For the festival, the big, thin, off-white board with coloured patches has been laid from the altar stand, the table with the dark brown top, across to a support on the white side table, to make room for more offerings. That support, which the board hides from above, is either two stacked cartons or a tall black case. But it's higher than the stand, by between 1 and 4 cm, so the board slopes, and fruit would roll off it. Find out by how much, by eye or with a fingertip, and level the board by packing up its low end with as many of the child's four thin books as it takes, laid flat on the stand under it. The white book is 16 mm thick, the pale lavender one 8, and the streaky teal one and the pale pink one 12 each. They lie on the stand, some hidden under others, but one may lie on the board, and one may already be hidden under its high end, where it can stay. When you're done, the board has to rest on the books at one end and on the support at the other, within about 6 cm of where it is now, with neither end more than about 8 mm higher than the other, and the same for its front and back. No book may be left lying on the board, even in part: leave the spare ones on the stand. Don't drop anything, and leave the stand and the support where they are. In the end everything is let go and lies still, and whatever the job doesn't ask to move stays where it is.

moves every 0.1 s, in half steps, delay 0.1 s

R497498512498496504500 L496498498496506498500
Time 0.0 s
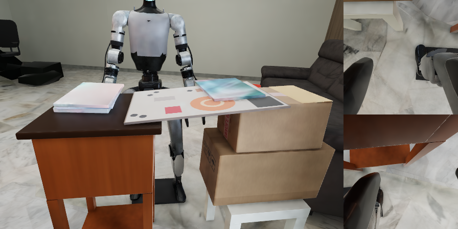C523 R416615476488582445402482496078e428536521 L536623505516592464402512486078e518539533

R498498512498496504500 L496498498496506498500
R500496502496496503500 L498498498496506498500
R501496492 L501498496
hold
hold
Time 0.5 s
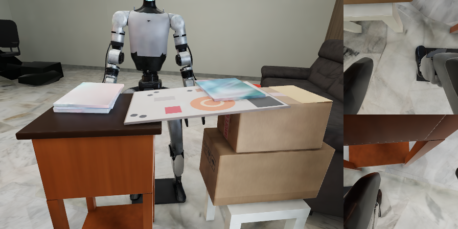C523 R416615477488581443402481494078e428537524 L535623505516591462402512488078e518539534

hold
hold
hold
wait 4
R497496512497496506500 L496490498496506498500
R495494522493492509500 L493482495493514495500
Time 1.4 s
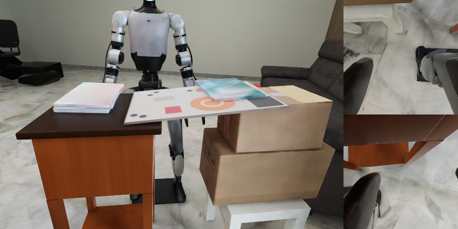C523 R415615478487581443402480494078e427537525 L536623506517591462401513489078e518539536

R496492520493492509500 L492476483491514495500e489506557
R502490516491490509494 L491472473487516494494
R499488522489490511494 L488474482489518493494
R499486526488488513500 L486472486489522493500
R499486522489488511500 L488474484489520493500
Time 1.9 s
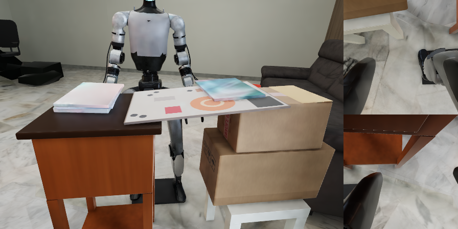C523 R413613483484576438405471489073e427538533 L534619505515588454401517500073e516540547

R499484520488488513500 L488472486487520492500
R497484524488488515500 L489470489487520490500
R493482527488488517500 L489466489485522488500
R496486520491490511500 L494472487489516491500
R496482518491490511500 L494472487487518488492
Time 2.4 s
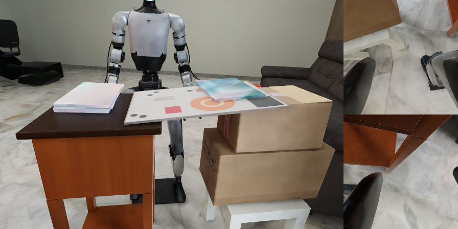C523 R412610488482568429410459483073e426537540 L530613504512582444404524515073e515538555

R493480521490488513500 L491470489486518486492
R491478525488486517500 L489466491486522486500
R496484518491490511500 L493476491489516491500
R496484520493490511500 L493474489489516489500
R491482523492490513500 L491472491488516486500
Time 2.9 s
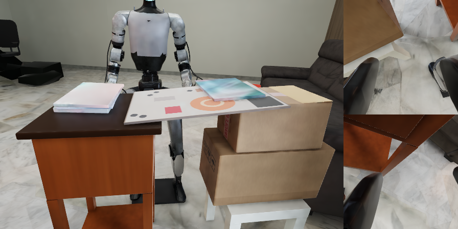C523 R411606490483561423416450479073e424536544 L528608502511577437409533524065e516537559

R491476523488486517500 L491466491484520484500
R494484515493492511500 L495476491489514491500
R494484519493492511500 L493476491487514488493
R492480519492490513500 L491472493488516486493
R491474521490486517500 L491468493484520484500
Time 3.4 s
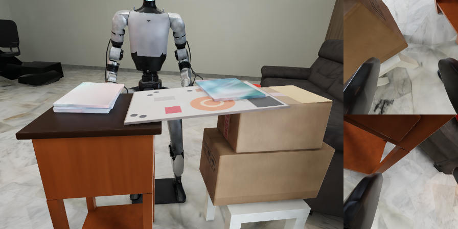C523 R410601493484553417423440477073e422535547 L526602500509570429416543532061e516536561

R492472519490486517500 L491464491484520482500
R492470517488486517500 L489464491482520482500
R492470515488488517500 L489464491482518482500
R492470515488488517500 L489466491482518480492
R492470513488486519500 L489466491482518480492
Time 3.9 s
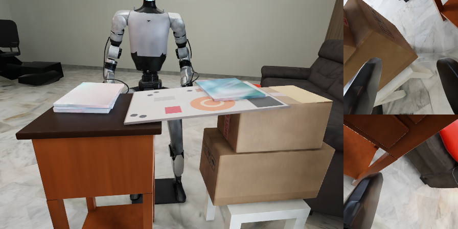C523 R408594494488542410435428475073e419533550 L524596499506560420428558538057e518534565

R492470513490486517500 L491466493484518480500
R493472511490486517500 L491466493484516480500
R491470511488488519500 L491464493483516478500
R491472509490488519500 L491466493482516480500
R491470511490488519500 L493466493483516478494
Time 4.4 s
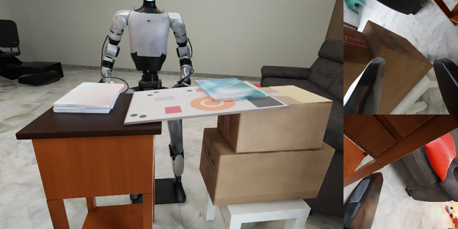C523 R407587495494530405449417477073e415530551 L521588497503548412445574538051e519532567

R489468509490488519500 L491466493481514477494
R491472507490488517500 L491468493483512478500
R491472507490488519500 L493468493483512478500
R491472507489486521500 L495466493481512475500
R489472507490488519500 L495468493483512476500
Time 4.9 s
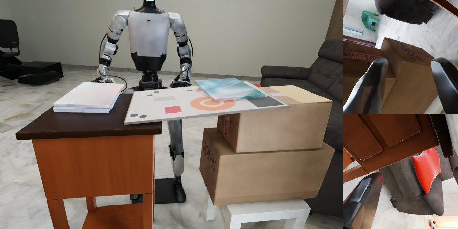C523 R407579494502520402464409481073e412528552 L518581495500535406462587532046e520531568

R489474505490488519500 L495468493483510476500
R489474505488488519500 L495466493481510475500
R491476505490488519500 L497470494483508478500
R491476505490488519500 L495470493481508475500
R492474501487488521500 L495466493481508473500
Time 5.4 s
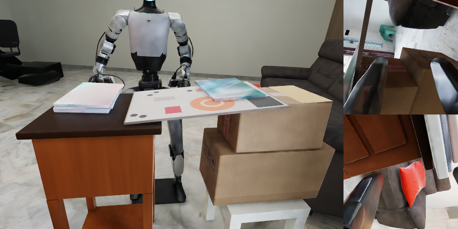C523 R406573493511510401478403487073e409526552 L517575493497522403480595522046e520531568

R492478503490490519500 L495468493481508475500
R492480501490488519500 L495466493481506475500
R492478499487488521500 L497468494479506473500
R492482501489488521500 L497468494481504475500
R492484503490490519500 L497472494483504478500
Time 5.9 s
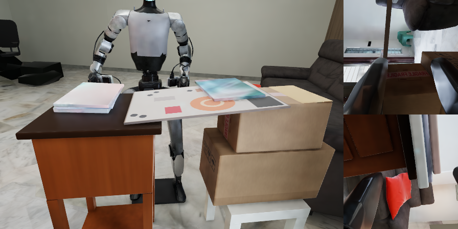C523 R406569492520503402490401495073e407525551 L515569492495510401498599511046e520531568

R490484503490490519500 L497470492483504478500
R489492505494494513500 L499478496488502484500
R489498507499500508500 L500486498493500493500
R491500507 L502494500
R489500505
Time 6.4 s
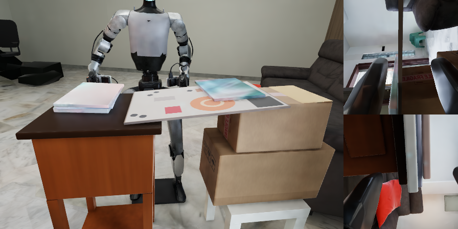C523 R406566491527499404499400501073e406525549 L514565490492503400509600502046e520531568

R489500505
R489502507
R489500505
R494500501
R496500501
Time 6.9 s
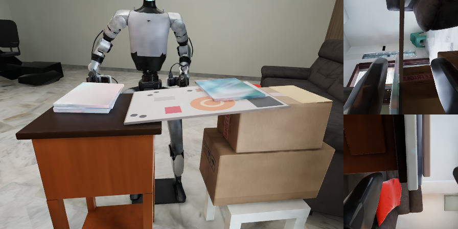C523 R406566492526500403500400500073e406524550 L514565491493502400509600502046e520531568

hold
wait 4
R503498488498496500491 L500496488498500500493
R507494477498494500491 L499494478498500500493
R512494469498492498495 L500494472
R514494470500490498500 L500496472
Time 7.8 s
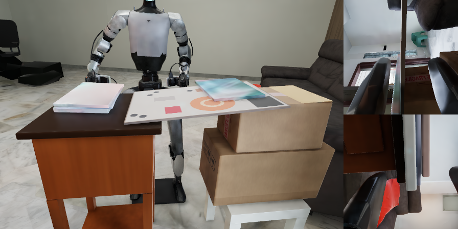C523 R405566490527500404501400501065e406524548 L514564488493501400509600500040e520532567

R514492468500490498500 L502496470
R511496477500494498500 L501496478
R513496475500496498500 L503498480
R512498471500496500500 L501498476
R514496466 L502498470
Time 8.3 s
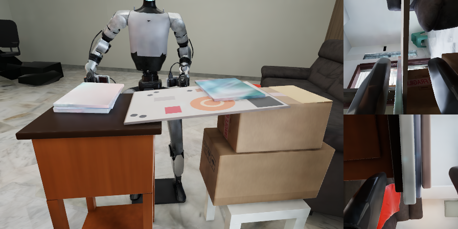C523 R407565484531501405500400500065e405525545 L514563483492501400510600500039e520533563

R512494465498494500500 L502500470
R512494465 L504500470500500502500
R509498475 L503502478
R509500477 L503504478
R511500473 L503504476
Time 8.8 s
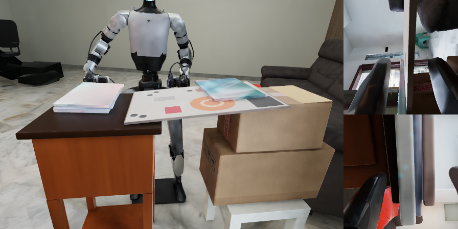C523 R409564478533500406501400500065e405525542 L514563477492500400510599499039e521535559

R514498468 L504502472
R514500470 L503502474
R512500471 L503502474
R511500473 L503502476
R510500481 L502502484
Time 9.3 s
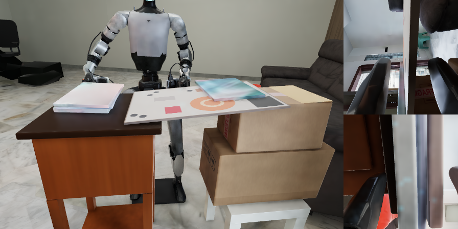C523 R410564472533500406501400500065e405527539 L514563472492500400510599499039e521537555

R510498483 L504502486
R510498483 L502500484
R510498485498498498460 L502500486500498502460
R507498491498498498460 L503500492502498502460
R507498495498498498460 L502500496502498502476
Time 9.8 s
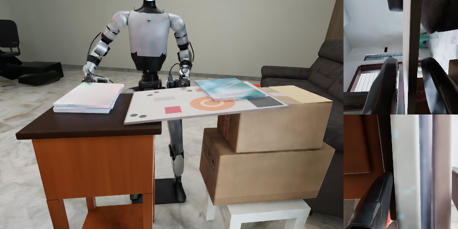C523 R411565470533500406501400500044e406527537 L514563470492501400510600500016e521537553

R509498495498498498465 L502498496500500502494
R507496495498498498465 L502498496500500500494
R507496495498498498465 L502498496500500500494
R507494495 L502494496498500502494
R506490497494498499490 L502490496497500506494
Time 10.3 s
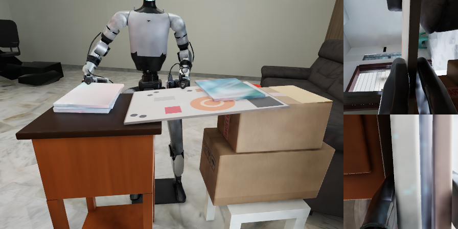C523 R411565470533500406500400500036e406527537 L514563470492501400509600501007e521537553

R506490497494498499490 L502484496497500508494
R506488497494498499490 L502480496495500509494
R506488497494498499490 L502480496495498511494
R506486497492498499490 L502480498495498511494
R504486497492498499490 L502480498495498509494
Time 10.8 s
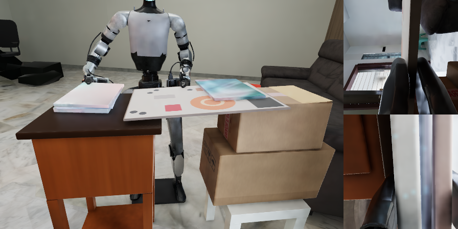C523 R411565470533500406500400500036e406527537 L514562470492500400505600500007e521537554

R505486495492498499490 L502484496495498507494
R505484495492498497490 L502484496495500507494
R505484495492498499490 L502482496495500507494
R505484495490498499490 L502480496495498507494
R504484497490498499490 L502480496495498505494
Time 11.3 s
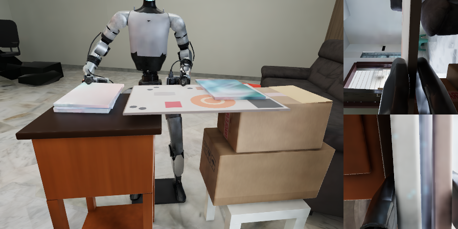C523 R411565470533500406501400500036e406527537 L514560470492499400501600499007e521537554

R501484496492500497490 L502480498495498505494
R499484496492502497490 L502478498495498507494
R499484496492502497490 L502478496493498507494
R497484494492502497490 L502476496493498507494
R497484494492502497490 L502478496493498507494
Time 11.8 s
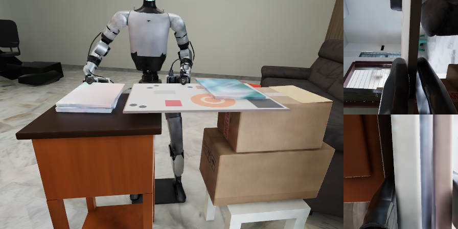C523 R412565470535500406501400501036e406527537 L514559470492500400499600500007e521536555

R495484493492502497490 L502480496493498507494
R495484493492502497490 L502482496493500505494
R497486494492502497490 L502484496493500505494
R497486494494502497490 L501484496493500505494
R497486496494502497490 L501486496493498505494
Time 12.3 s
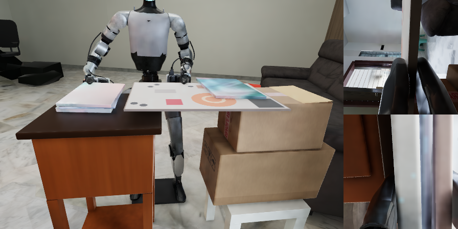C523 R412565470535499406501400501036e406527537 L515558470492500400498600500007e522536556

R497488496494502497490 L500486498494498503494
R497490496 L500488498
R497490496 L500492498
R497490496 L500494498
R497492496 L500494498
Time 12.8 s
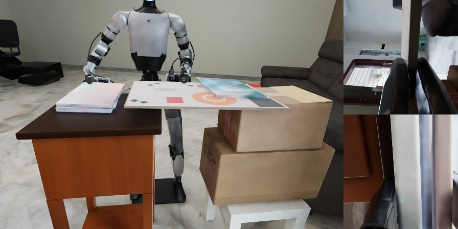C523 R412564470534499406501400501037e406527537 L514557470493498400496600498007e522536556

R498494498 L500496498
R500496498 L500496498
R502496500
hold
hold
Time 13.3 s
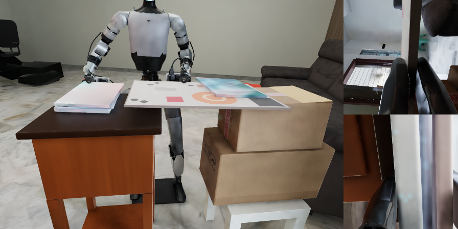C523 R412563470534498406500400503038e406527538 L514557470493498400496600498007e521536555

hold
R512496500
R520494501496500498490
R530498502
R532502502500500498490
R534504504
R536504505
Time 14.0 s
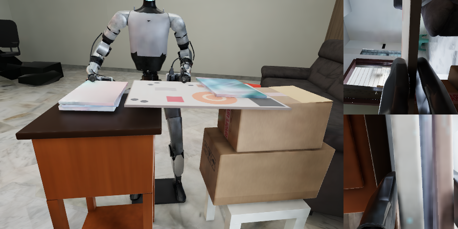C523 R416562470534494406498400505039e407528540 L514557470493498400496600498007e521536555

R536504503502498500490
R538502503
R540504503
R544506506504494501490
R548508506504492502490
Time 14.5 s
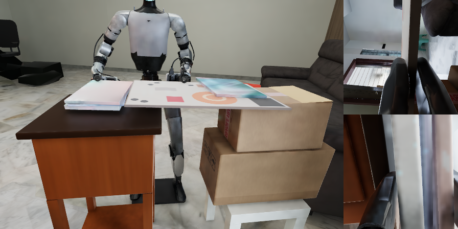C523 R423561470533494406498400506039e409529543 L514557470493498400496600498007e521536555

R549508508504494502490
R549508508504494502490
R549506508504494502490
R551506509502494500490
R551506509502494500490
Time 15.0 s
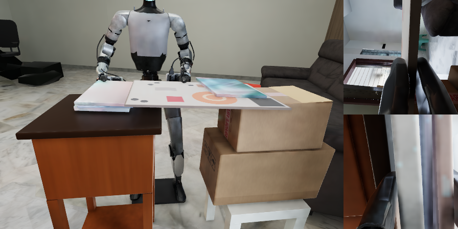C523 R429562471534495406499400505039e411530545 L514557470493498400496600498007e521536555

R553504509502492500490
R553504509502492502490
R555504509502492502490
R557504509502492500490
R557504509502492500490
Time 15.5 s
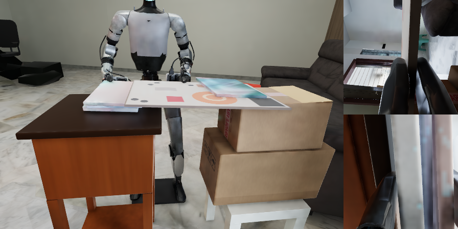C523 R436562471535495406499400505039e414531547 L514557470493498400496600498007e521536555

R557502511502492500490
R557502511502492500490
R559502512500492500490
R561500510500492500490
R563500510500492502490
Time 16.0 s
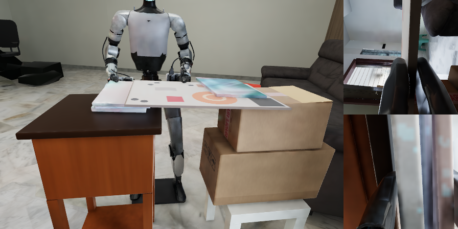C523 R442563472536495407499400504039e417533548 L514557470493498400496600498007e521536555

R563498510502490500490
R561500512502490500490
R557500511502490500490
R555500511500492500490
R555500511500492500490
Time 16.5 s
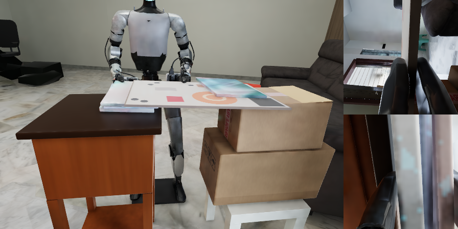C523 R448562472536496407499400504039e420534548 L514557470493498400496600498007e521536555

R553500511500490500490
R551500512500490500490
R551500512502490500490
R551500510502492500490
R549500510502490500490
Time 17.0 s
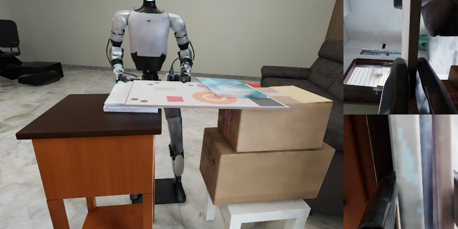C523 R451563473536495407499400505039e422534549 L514557470493498400496600498007e521536555

R549500510502490500490
R545500512502490500490
R545504512504490501490 L500502500
R543506511506490501490 L500504500
R543510511508490503490 L500506500502500498494
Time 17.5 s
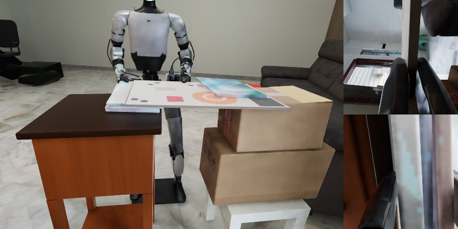C523 R453563473536495407499400505039e423535549 L515557469493497400496600498007e521536555

R543512511510490503490 L500508500
R543514511510490503490 L498510502
R541516511512490503490 L498512502504502497494
R541518513512490503490 L498516502505502495494
R539522513514490504490 L498516502505502495494
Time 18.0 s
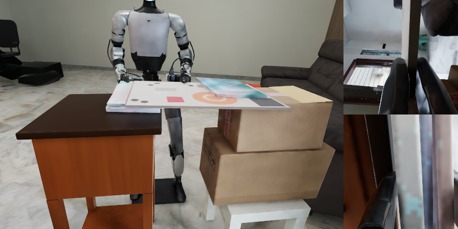C523 R454563473536496407499400504039e424535549 L515557469493498400497600498007e521536555

R539522513514490504490 L498516502504500497494
R537522513514490504490 L496514501504500497494
R536520515512490503490 L496516501504500497494
R536520515512490503490 L496516501504502497494
R536518515512490503490 L498516504506502497494
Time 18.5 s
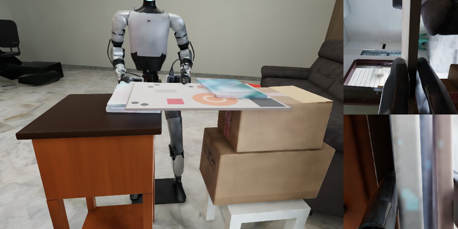C523 R454563472536497407500400503038e424535549 L515558469493498400499600498007e521537555

R536518515512490503490 L498514504506502497494
R532514514508490503490 L498514504506502497494
R523510511506492503464 L496512503
R513508508504496501464 L496512503
R505506505504498501465 L498510504
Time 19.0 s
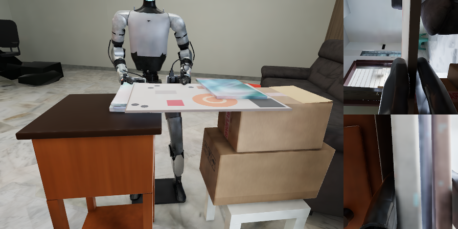C523 R458564473539500408501400500036e425535549 L515559469493499400500600499007e521537554

R501506504 L499508504
R499504504 L500508502
R500504502 L500506502
R500504502 L500506502
R500504502 L500506502
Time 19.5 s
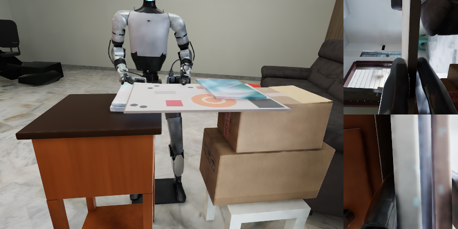C523 R458564474540501408501400500036e425535549 L514559469492499400500600499007e521537554

R500504502 L500506502
R500504502 L500506502
R500504502 L500506502
R500504502 L500506502
L500504502
L500504502
L500504502
L500504502
L500504502
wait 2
R500502500500500500525 L500502502500500500530
R500502500500500500525 L500502500500500500530
R498502500500502500520 L502502500500498502521
R486516498505506507500
R488516498505504507500
R492512501503502504500
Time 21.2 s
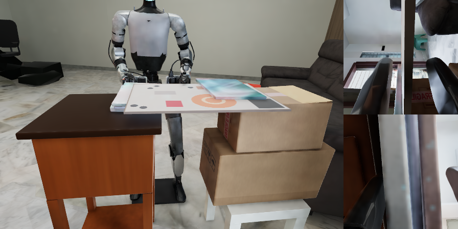C523 R459563474541499409499400501059e425535549 L514560470492500400501600500035e521536555

R496508501
R493504509 L503498510
R490502517 L503498523
R489498521 L504496531502500502500
R489494521 L504492531
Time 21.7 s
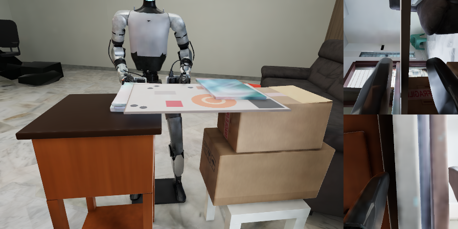C523 R458565476540501408500400499059e424535550 L514560473493501400501600501035e521536557

R491494521 L504490531
R496494514 L502492518
R496496514 L504492519
R494496519 L505494525
R491496525 L506494531
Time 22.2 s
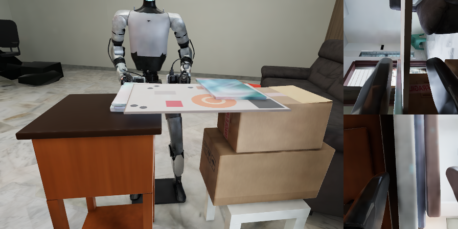C523 R456564479540500408500400500059e423533553 L515560478492501400500600501035e522534561

R491496525 L506494531
R493496523 L506494531
R493496523 L506494533
R491496525 L506496533
R493496523 L504496529
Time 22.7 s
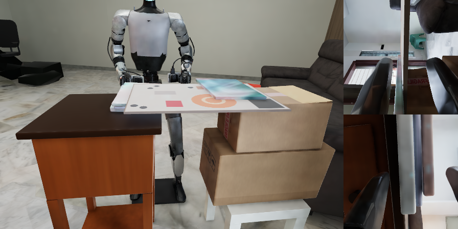C523 R453564485539500408501400500059e422531556 L516559486492501400500600501035e522530567

R496496520 L511496528500498500506
R498496516 L517494526500498500506
R496498516 L521494529
R496498516 L521494527
R496500516 L521496529
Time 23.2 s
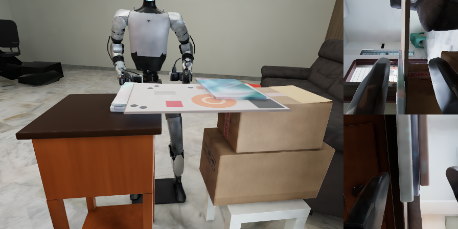C523 R452564488539499408501400501059e421530558 L519559491493501400501600501041e523528571

R496500516 L521496529500498500500
R496500516 L522498531
R498500514 L519500525
R499500510 L526500519500496500500
R501500506 L530500514
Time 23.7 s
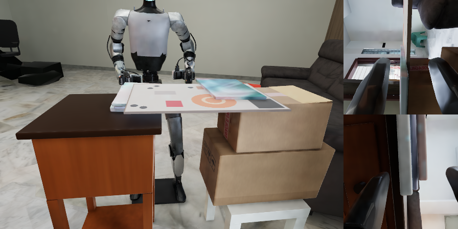C523 R451564490539499408500400501059e420529559 L522558496493499400500600499041e525524573

R501500506 L536502515502496500500
R501500506 L538502515504496501500
R501500504 L538502515504494501500
L538502515502494500500
L540502515
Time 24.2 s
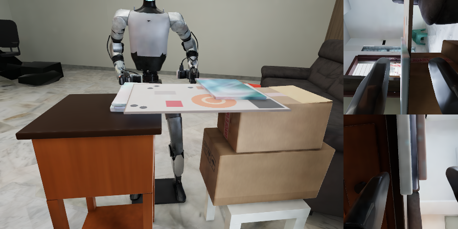C523 R451564490540499408500400501059e420529560 L529557498496499400500600499041e528522573

L540502515
L541500511502494500500
L541500507502494500500
L542500505502494500500
L541500507
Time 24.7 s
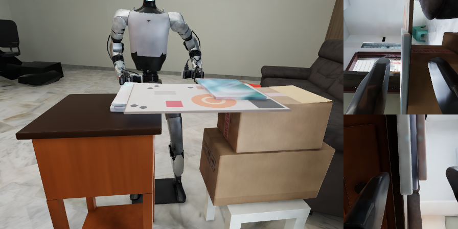C523 R451564490540499408500400501059e420529560 L537557500498500400500600500041e530521572

L543502508502494500500
L543502508502494498500
L543500508502494498500
L543500508
L533500506
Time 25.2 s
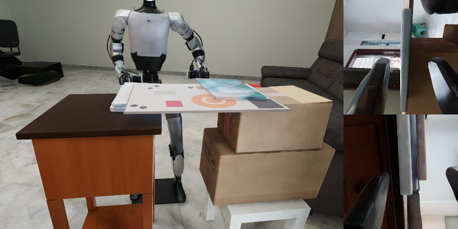C523 R451564490540499408500400501059e420529560 L544557500500500400500600500041e533520570

L533500506500494500500
L538498505500494500500
L544498506502494498500
L544500506502494498500
L541500507502494498500
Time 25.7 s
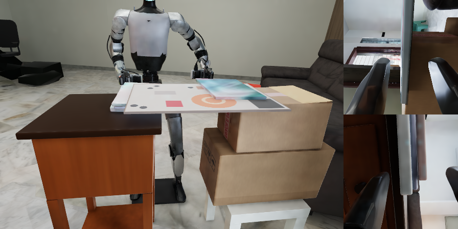C523 R451564490540499408500400501059e420529560 L550557500501500400500600500041e536520568

L540500505502494498500
L537498507
L533498506
L531498506
L530498506500494498500
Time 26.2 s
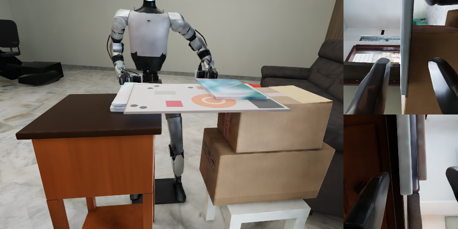C523 R451564490540499408500400501059e420529560 L554557500502500400500600500041e537520566

L528498506
L526498505
L524500505
L524500505
L522500505
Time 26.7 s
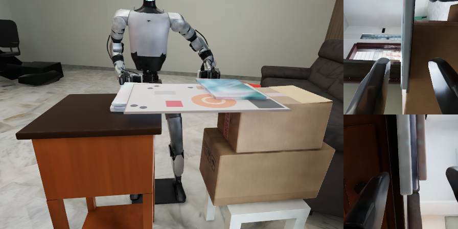C523 R451564490540499408500400501059e420529560 L558557500504499400500600499041e538521563

L519500506
L519500506
L520500504502496498500
L520500504
L517500506
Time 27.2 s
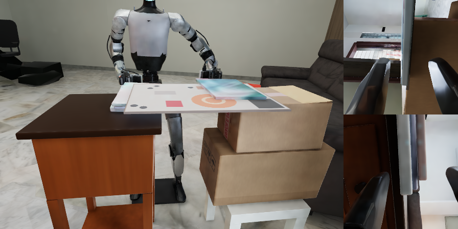C523 R451564490540499408500400501059e420529560 L560557500505499400499600499041e539521562

L519500506
L520498504
L520500504
L517500506
L515500506
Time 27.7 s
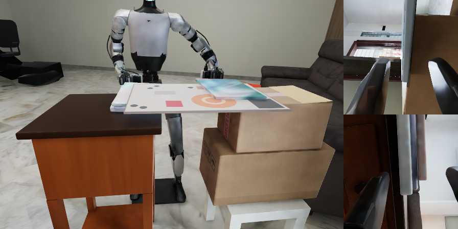C523 R451564490540499408500400501059e420529560 L563557500506499400499600499041e540521560

L513500506
L509500505
L509500505
L509500505
L507500505
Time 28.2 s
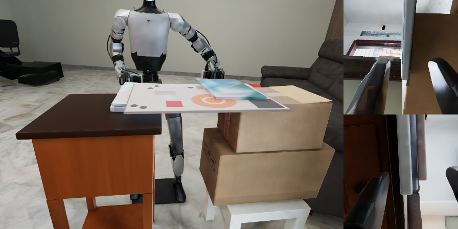C523 R451564490540499408500400501059e420529560 L563557500506499400499600499041e540521559

L505500505
L504500502
hold
hold
hold
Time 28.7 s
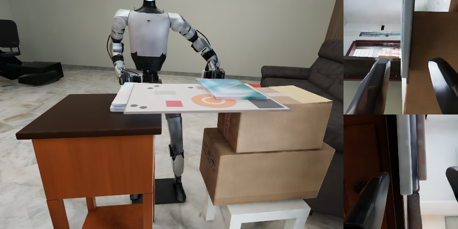C523 R451564490540499408500400501059e420529560 L564557501506500400500600500041e541521559

hold
L502498488500502500500
L501496476500506500500
L500498470502510500500
L498502471504512501500
L497504473504512502500
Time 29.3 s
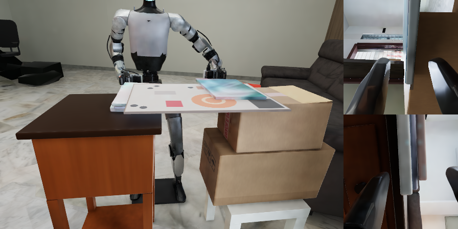C523 R451564490540499408500400501059e420529560 L565556496502499400501600499041e542521556

L499506474502508502500
L499508476
L499508478
L497508479
L497506479
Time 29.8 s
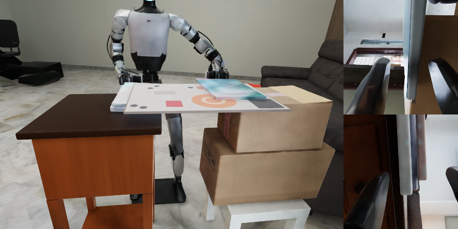C523 R451564490540499408500400501059e420529560 L565556490498500400501600499041e543522549

L498506482
L496506481
L496506487
L495506489
L496504487
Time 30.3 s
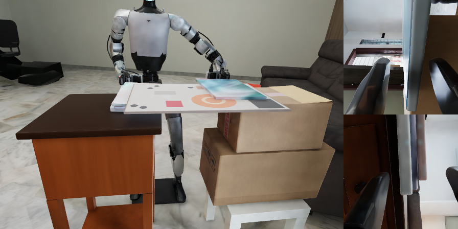C523 R451564490540499408500400501059e420529560 L566556486499500400501600500041e543523545

L495504489
L495504493502502502460
L495504495502502502460
L494502497502502502474
L497500496500500500489
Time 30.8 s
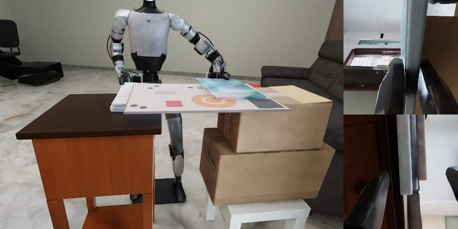C523 R451564490540499408500400501059e420529560 L565557485498501400500600501012e543523545

L497500496500500500489
L499500496500500500489
L498494498
L500488500498500500490
L500476498
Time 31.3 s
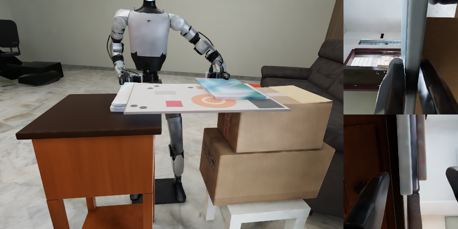C523 R451564490540499408500400501059e420529560 L565556485498501400500600501012e543523546

L500468498494500501490
L501464496494500501490
L503470494492500501490
L503474492490500501490
L505478495490498501490
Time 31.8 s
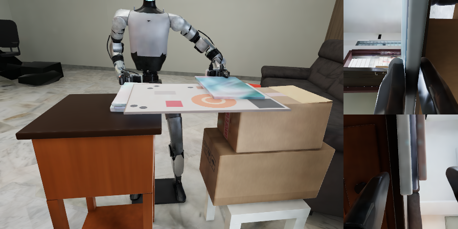C523 R451564490540499408500400501059e420529560 L564555486497504400500600504012e543521550

L505478495490498501490
L505478495490498501490
L505478495490498501490
L505478495490498501490
L505480495490498501490
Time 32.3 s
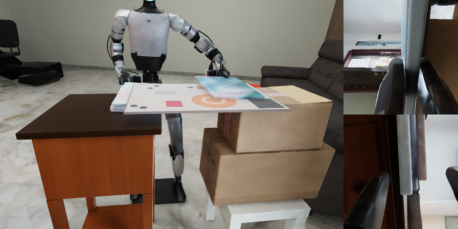C523 R451564490540499408500400501059e420529560 L564554486497504400500600504012e543521550

L505482495490498501490
L502484496492500501490
L502490498
hold
hold
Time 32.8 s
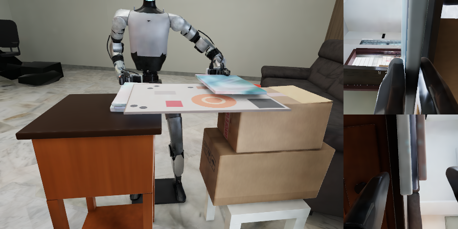C523 R451564490540499408500400501059e420529560 L565552485498500400499600500012e544521550

hold
hold
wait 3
R498492500500500500485 L488498498
R496484499500500500485 L476494495500502500490
R496480499500500500491 L469488490
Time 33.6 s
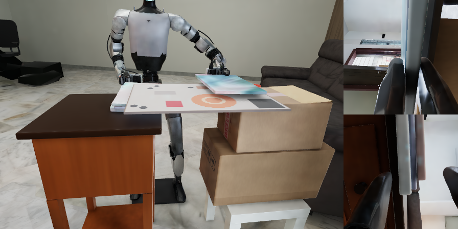C523 R451563491540499409500400501049e420528560 L564552486498500400499600500012e543520551

R496478498 L467482488498504500490
R496484498 L477486489
R495484495 L475488491
R495484495 L475490491498502500490
R495480495 L469488490
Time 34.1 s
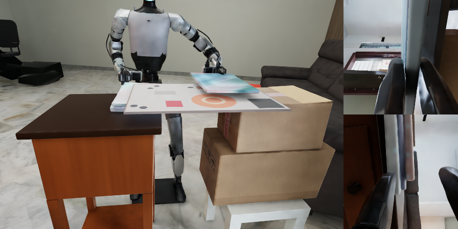C523 R451559491541499409500400501045e418526562 L558550484495501400500600501012e543520556

R495480495500500500500 L465488488
R495480495 L467488490498502502490
R495480495 L467486490
R495480495 L467486490498504502490
R495486495 L475490493
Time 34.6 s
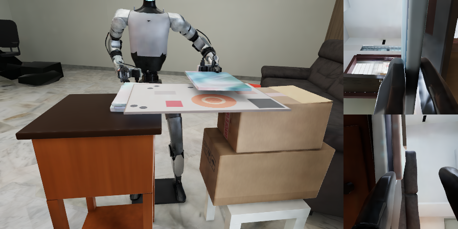C523 R450555490542499409500400501045e417524563 L551548482493500400500600500012e541520559

R495486493500500500500 L475492491
R495486493 L473492491500502500490
R497484494 L467490490
R497484494 L463490489
R497484494500500500500 L465488490498502502490
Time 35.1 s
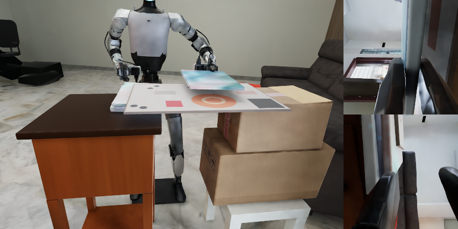C523 R450552490542499409500400501045e416523564 L545546480491500400499600501012e540520561

R497484494 L465490490
R497484494 L461492491500506500490
R497488496 L469494494
R497488496 L467496494
R499488494500498500500 L465498492
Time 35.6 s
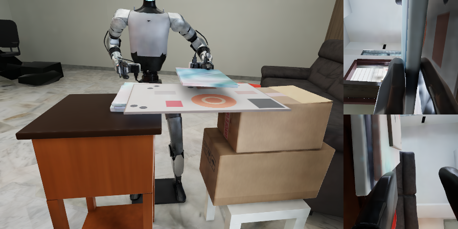C523 R450550489543499409500400501045e415522564 L541544478490500401499600500012e539521561

R499486492 L459496489498504498490
R499486492 L457494489498506498490
R499486492 L457492489498506498490
R499486492 L457492489500506498490
R499486492 L455492488498506498490
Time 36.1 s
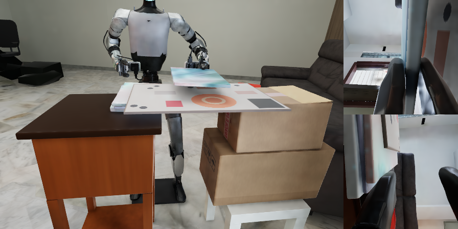C523 R451547488544499410500400501045e414522564 L534544476488500401499600500012e537523561

R499488494 L459492489498506500490
R499490492 L461492489498506500490
R499490492 L459492489
R501490490 L457492487
R501488490500500500500 L453490486498506498490
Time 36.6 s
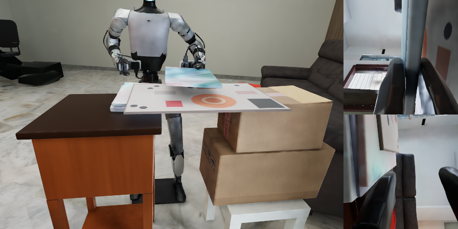C523 R452545487544500410500400500045e414521564 L528543473486501401498600501012e536525560

R502488488 L455490486496506498490
R502486488 L455490488496506498490
R502488488 L453490488498506500490
R501488490 L457490489498506500490
R501490490 L457490489496506499490
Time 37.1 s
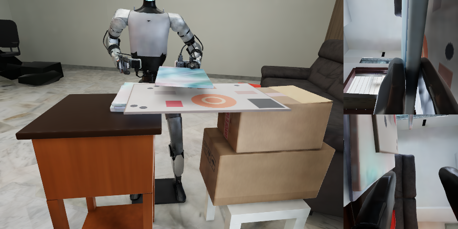C523 R453544486545501411500400499045e414522564 L522542470484501401498600501012e534528558

R503490488498500500500 L457490487496506498490
R503490488 L455490486496506498490
R505490489 L453488486496506498490
R505490489 L453488486496506499490
R505488489 L453488486496506499490
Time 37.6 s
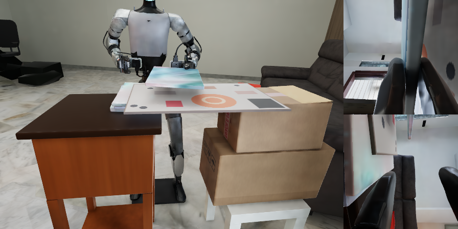C523 R454542484545501411501400500045e414523563 L515542467481501402499600501012e531531556

R507490489 L451488488496506499490
R507490489498498500500 L451486488496506499490
R507490489 L451486486496506498490
R507490489 L453484486496506499490
R507492489 L453486486496506499490
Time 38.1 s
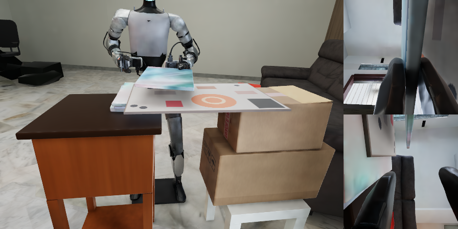C523 R455541482546500411501400500045e415524562 L509542464479502402499600502012e529534552

R507492489 L455486488494504499490
R507492491 L455486488494504499490
R507492491 L459488489496504498490
R507492491 L463490489496504498490
R505494491 L465488492496504499490
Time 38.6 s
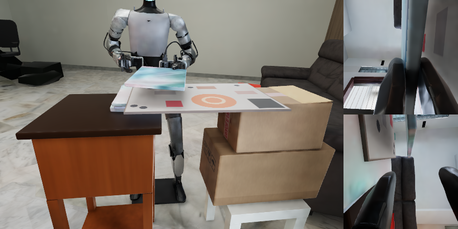C523 R457541481546501411500400499045e416525561 L502542461477502403499600502012e526536549

R505494493 L467488492496504499490
R505494493 L467486494496506499490
R505494493 L469486494494504499490
R505494493 L469484494494504499490
R503494494 L469484494494504499490
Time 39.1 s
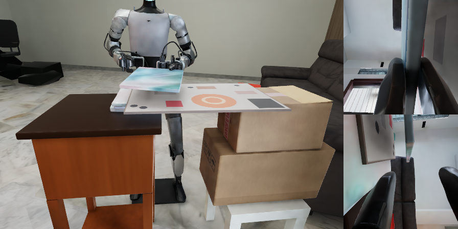C523 R457540480546501411500400500045e416526560 L500542459476502403499600502012e525537547

R503494494 L470484494494504499490
R503494494 L472484494494504499490
R503494494 L472484496494504499490
R503494494 L472484496494504501490
R503494492 L472484496494504501490
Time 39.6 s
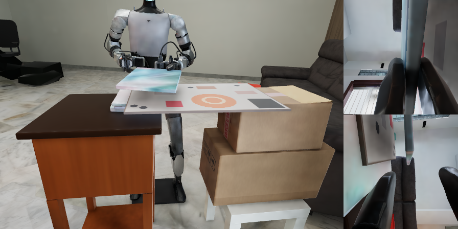C523 R458540479546501411500400499045e417527560 L497542458476502403500600502012e523537546

R505494493 L472482494494504499490
R505494495 L470480496494504499490
R503496494498498502500 L470482496494504501490
R503496494 L470484496494504501490
R503496494 L472482494494504499490
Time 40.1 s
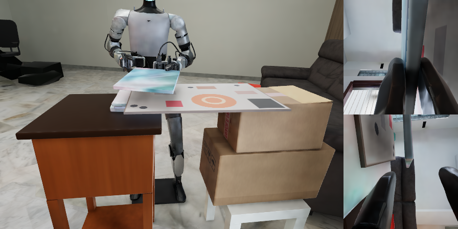C523 R459540479546500411501400500045e417527559 L496543457475503403499600503012e522538544

R503498494 L472480496494504499490
R502496496 L472480496494504499490
R501496496 L476480499494504501490
R501496496 L478480499492504501490
R501494496 L478480501492504501490
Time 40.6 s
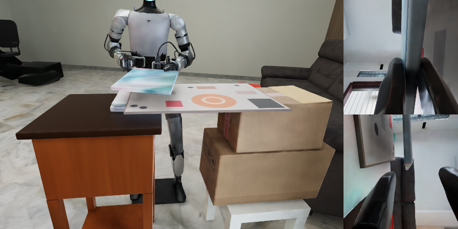C523 R459540478546501411501400500045e417528559 L495543457475503403500600503012e522538544

R500496498 L480480499494502501490
L478478499492504501490
L482480502494504499490
L490486501
L494492501
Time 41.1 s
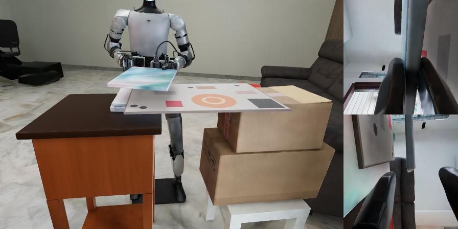C523 R459540478546500411501400500045e417528558 L493541457474500404500600500012e521538543

hold
hold
hold
hold
R511500479
R519500458500500498500
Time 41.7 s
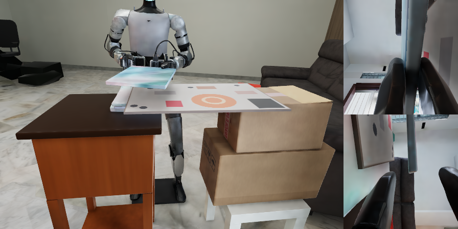C523 R459539478547500412501400500045e417528558 L492540457473500404500600500012e521538543

R525506447500500498495
R520512454504500499495
R514512466
R511510473
R511508475
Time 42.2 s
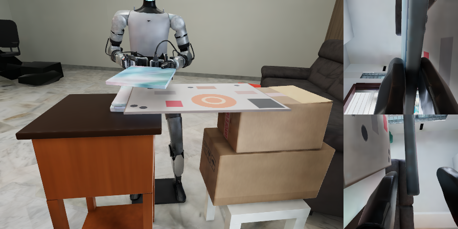C523 R464539468547499412500400502040e421534549 L492540457473500404500600500012e521538543

R509506477
R506506481
R506506485
R506504485
R505502489
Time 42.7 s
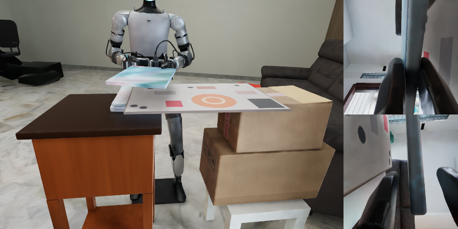C523 R466540463547499412500400501040e423536544 L492540457473500404500600500012e521538543

R505502489
R505502489
R503502490500500498460
R501502496502500498460
R500502498502500498474
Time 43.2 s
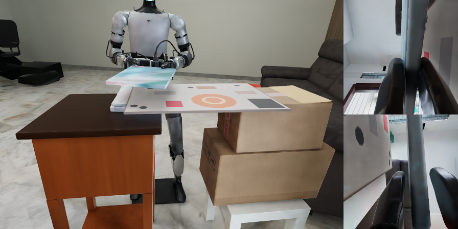C523 R467540461547500412501400500012e424536543 L492540457473500404500600500012e521538543

R500498498500500498489
R500498498500500498489
R500498498500500498489
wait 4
L500502500500500500535
L500500500500500500535
L500508500504500499525
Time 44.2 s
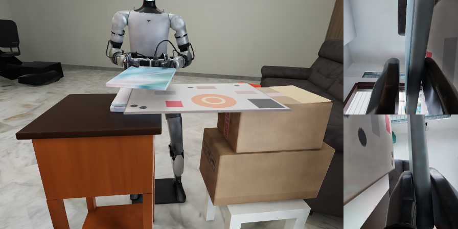C523 R467541461547502412499400497012e424536542 L492539457474497404499600497030e521538543

R500488500492500501490 L502514500506500499506
R502486500492500499490 L504516501506500499500
R502488500494500499490 L504514501
R502488500 L502514500
R490488501494500497490 L509512507
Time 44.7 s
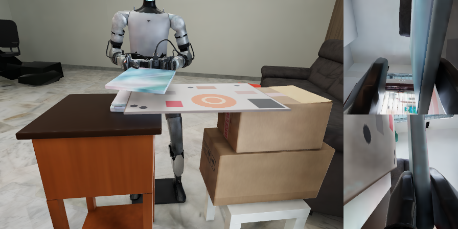C523 R467542461546503411501400497012e423536543 L492538456473497404499600497046e521538543

R478488499494502497490 L516508516
R468492500495502495490 L522502521
R474494497497504496490 L514496514
R474494499 L511494511
R472496500500504498490 L511498511
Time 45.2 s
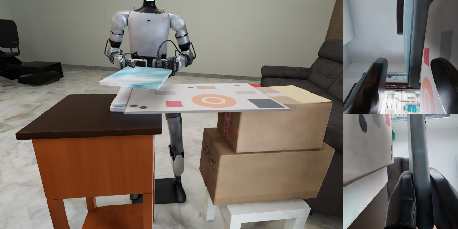C523 R463541462546500411500400500012e420535544 L495539459473499404500600499046e523537546

R466498502 L514498514
R462496501500506498490 L514498514
R464494501498506498490 L514498516
R464492501499506496490 L514498516
R462492501498506498490 L516498514
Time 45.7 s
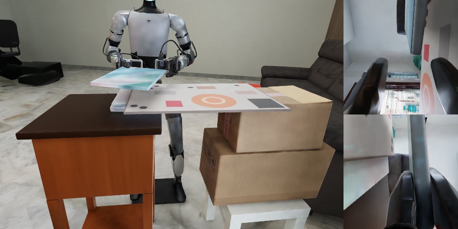C523 R456541463543501410500400499012e418533546 L498540462473499404500600499046e525536549

R466494500498506498490 L515498512
R466496500498506498490 L513498512
R464496499498506498490 L511498511
R460500501498506498490 L511498511
R458502501500506498490 L511498511
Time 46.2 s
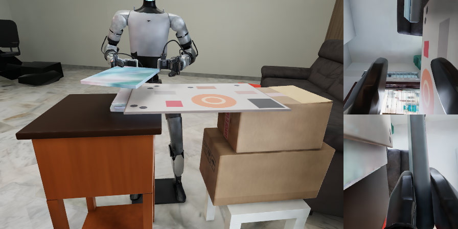C523 R450541464541500409500400500012e415531548 L500539464473499404499600499046e526535551

R458502501500506500490 L511498511
R458502501500506500490 L511500509
R456500500498508500490 L511500509
R456500500498508498490 L513500512
R456502500500508498490 L509500509
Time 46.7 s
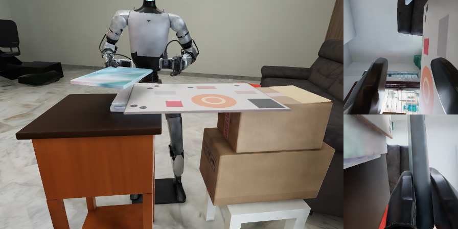C523 R442542465538499407499400501012e412529550 L502539466473499404499600499046e528534553

R456504500500508500490 L505498505
R454506500500508500490
R452506500500508500490
R452506500500508500490
R452506500500508500490
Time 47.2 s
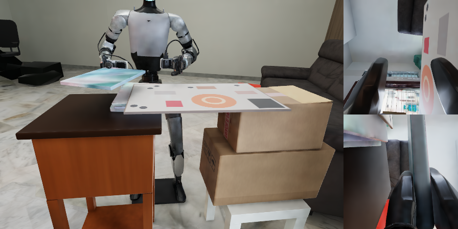C523 R435543466535500406499400500012e410527551 L503539466473498404499600499046e528534554

R452504500500508500490
R452504500500508500490
R462502499500506500490
R460502499500506500490
R458504499498508500490
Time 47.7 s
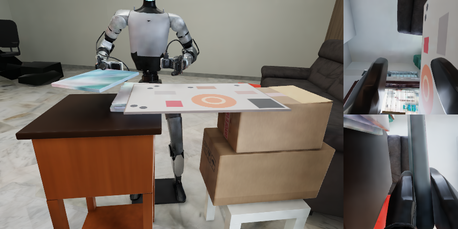C523 R430545466533500406499400500012e408525551 L503539467473499404499600499046e528534554

R450506500498508500490
R448508499500510500490
R448506499500508500490
R448506499500510500490
R446506499500510502490
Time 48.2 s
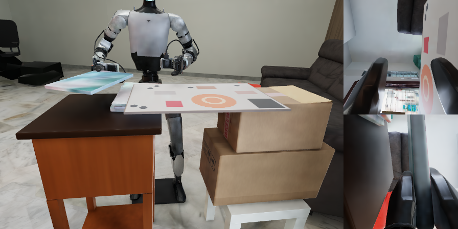C523 R424547467531500405499400500012e407524551 L503539467473499404499600499046e528534554

R446506499498510502490
R448506497498508500490
R448508495498508500490
R448508495498508500490
R446508495498508502490
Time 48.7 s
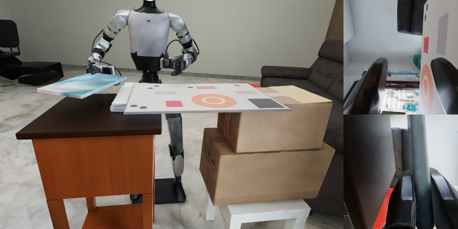C523 R417551468529500404499400500012e405524549 L503539467473499404499600499046e528534554

R446508495498508502490
R446510497500508502490
R446510497500508502490
R450510498500508502490
R456514498500506502490
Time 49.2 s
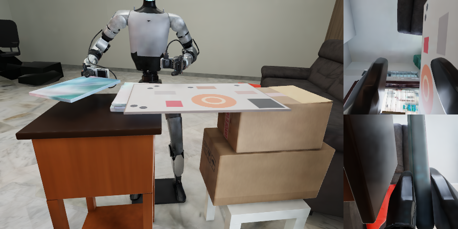C523 R410554468528500404498400500012e404524545 L503539467473499404499600499046e528534554

R458518497498506502490
R460520497500506502490
R460520499500506502490
R462518501500506502490
R464512499500506502490
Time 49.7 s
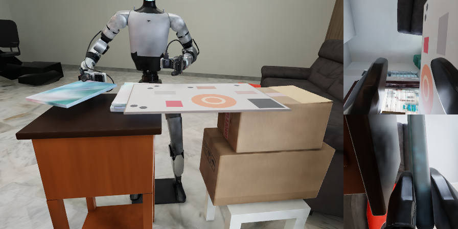C523 R407559468528499404498400501012e404525540 L503539467473499404499600499046e528534554

R468512500499508504490
R472510498499508504490
R474510499499508504490
R474510499500508502490
R474508499500508502490
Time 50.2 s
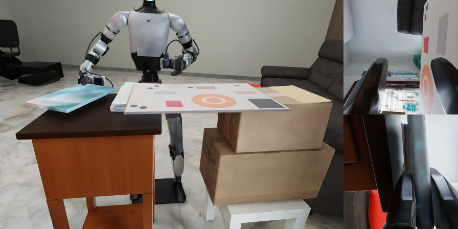C523 R406563468529499404499400500012e405527536 L503539467473499404499600499046e528534554

R474506499500508502490
R474506499500508502490
R474506497498508502490
R474504499498508502490
R474502501499508504490
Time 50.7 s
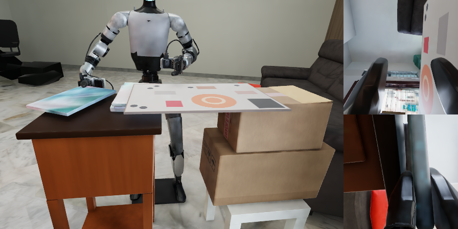C523 R406565467529499404498400501012e406528533 L503539467473499404499600499046e528534554

R474502501501508504490
R476502497500506502490
R476504497500508502490
R476504499500508502490
R473506503499508504490
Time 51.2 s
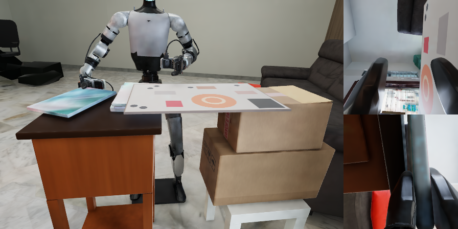C523 R406566467529499404498400500012e407528530 L503539467473499404499600499046e528534554

R474502501499508504490
R474502501501508504490
R476504501503508504490
R476506499503508504490
R476504499503508504490
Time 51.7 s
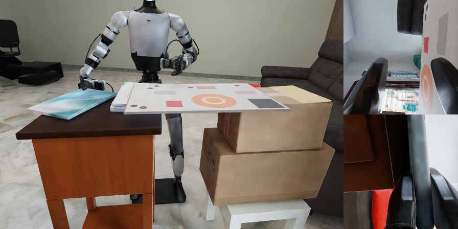C523 R406568467529499404498400500012e408529527 L503539467473499404499600499046e528534554

R476504501503508504490
R477502503503506504490
R475502503503506504490
R477502503503506504490
R475502503504508502490
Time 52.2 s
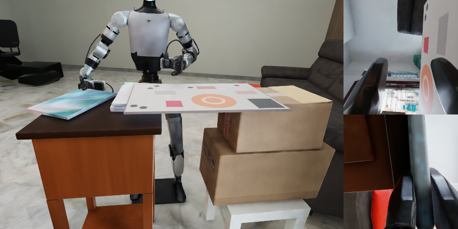C523 R406568467529499404498400500012e409529526 L503539467473499404499600499046e528534554

R480502501502508502490
R482502500502506502490
R488502500
R496502503e497500506
Re497500510
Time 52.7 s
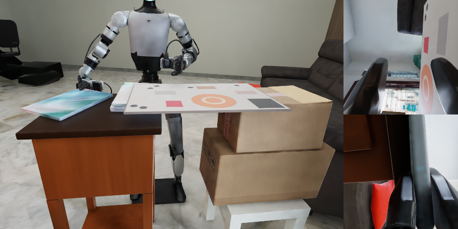C523 R403568467525500403500400500012e409528525 L503539467473499404499600499046e528534554

Re497500510
R504502501e497500510
Re497500510
hold
hold
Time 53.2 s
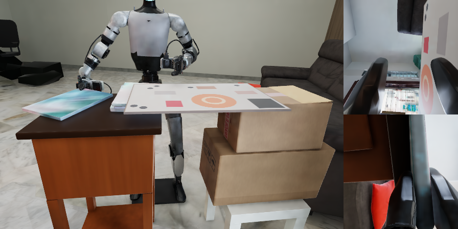C523 R403568468526500403500400500012e409529525 L503539467473499404499600499046e528534554

hold
hold
hold
hold
hold
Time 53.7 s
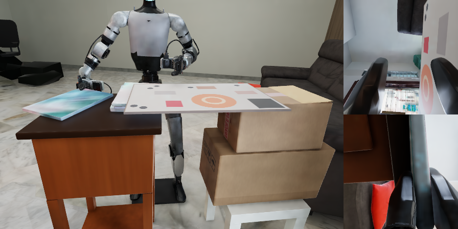C523 R403568467526500403500400500012e409529525 L503539467473499404499600499046e528534554

hold
R500500500500500500529
R500500500500500500529
R500504502504500501522
R499510504506502501505
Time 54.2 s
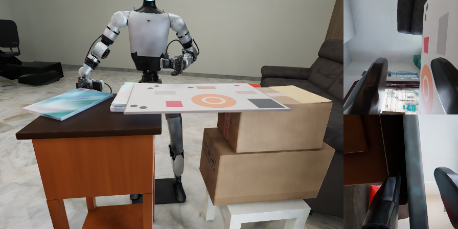C523 R403567467526498404499400502037e409529525 L503539467473499404499600499046e528534554

R498506502
hold
R498504502
R494502531502504500500
R493502556500508500500
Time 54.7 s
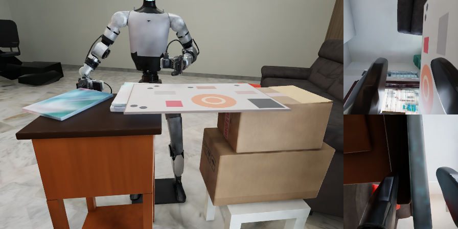C523 R403568468525501403499400499039e409529528 L503539467473499404499600499046e528534554

R496492548496508501500
R500486530494506501500
R498488530496506501500
R498492532
R498494528
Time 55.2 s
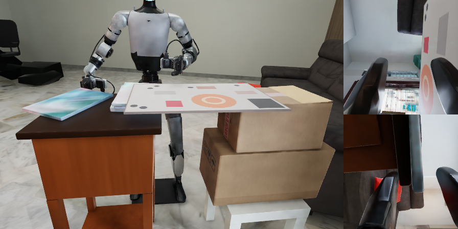C523 R402568478521501402500400499039e409530541 L503539467473499404499600499046e528534554

R499496524498504500500
R499496522
R498496518
R498496518498504500500
R497498520
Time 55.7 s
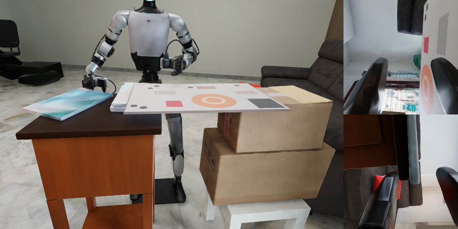C523 R402567483519500402500400500039e410529545 L503539467473499404499600499046e528534554

R497498520
R498496512
R499498508
R499498506
R497500506
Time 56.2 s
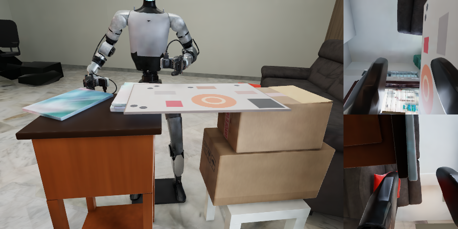C523 R402567485518499402500400501039e410529547 L503539467473499404499600499046e528534554

R497500506
R497500506
R498500504
hold
hold
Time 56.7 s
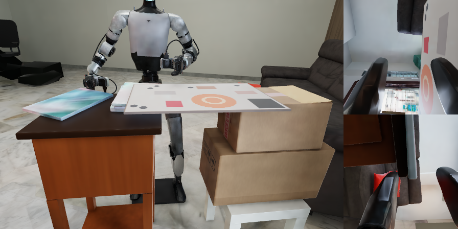C523 R402567485518499402500400501039e410529548 L503539467473499404499600499046e528534554

hold
hold
hold
hold
hold
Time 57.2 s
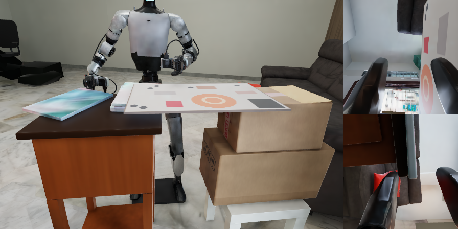C523 R402567485517499402500400501039e410529548 L503539467473499404499600499046e528534554

hold
hold
hold
hold
hold
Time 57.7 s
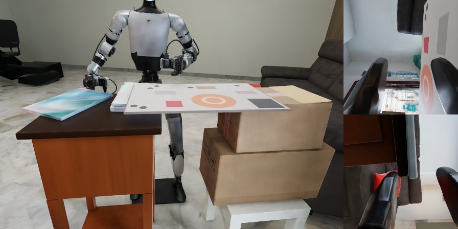C523 R402567486517499402500400501039e410529548 L503539467473499404499600499046e528534554

done
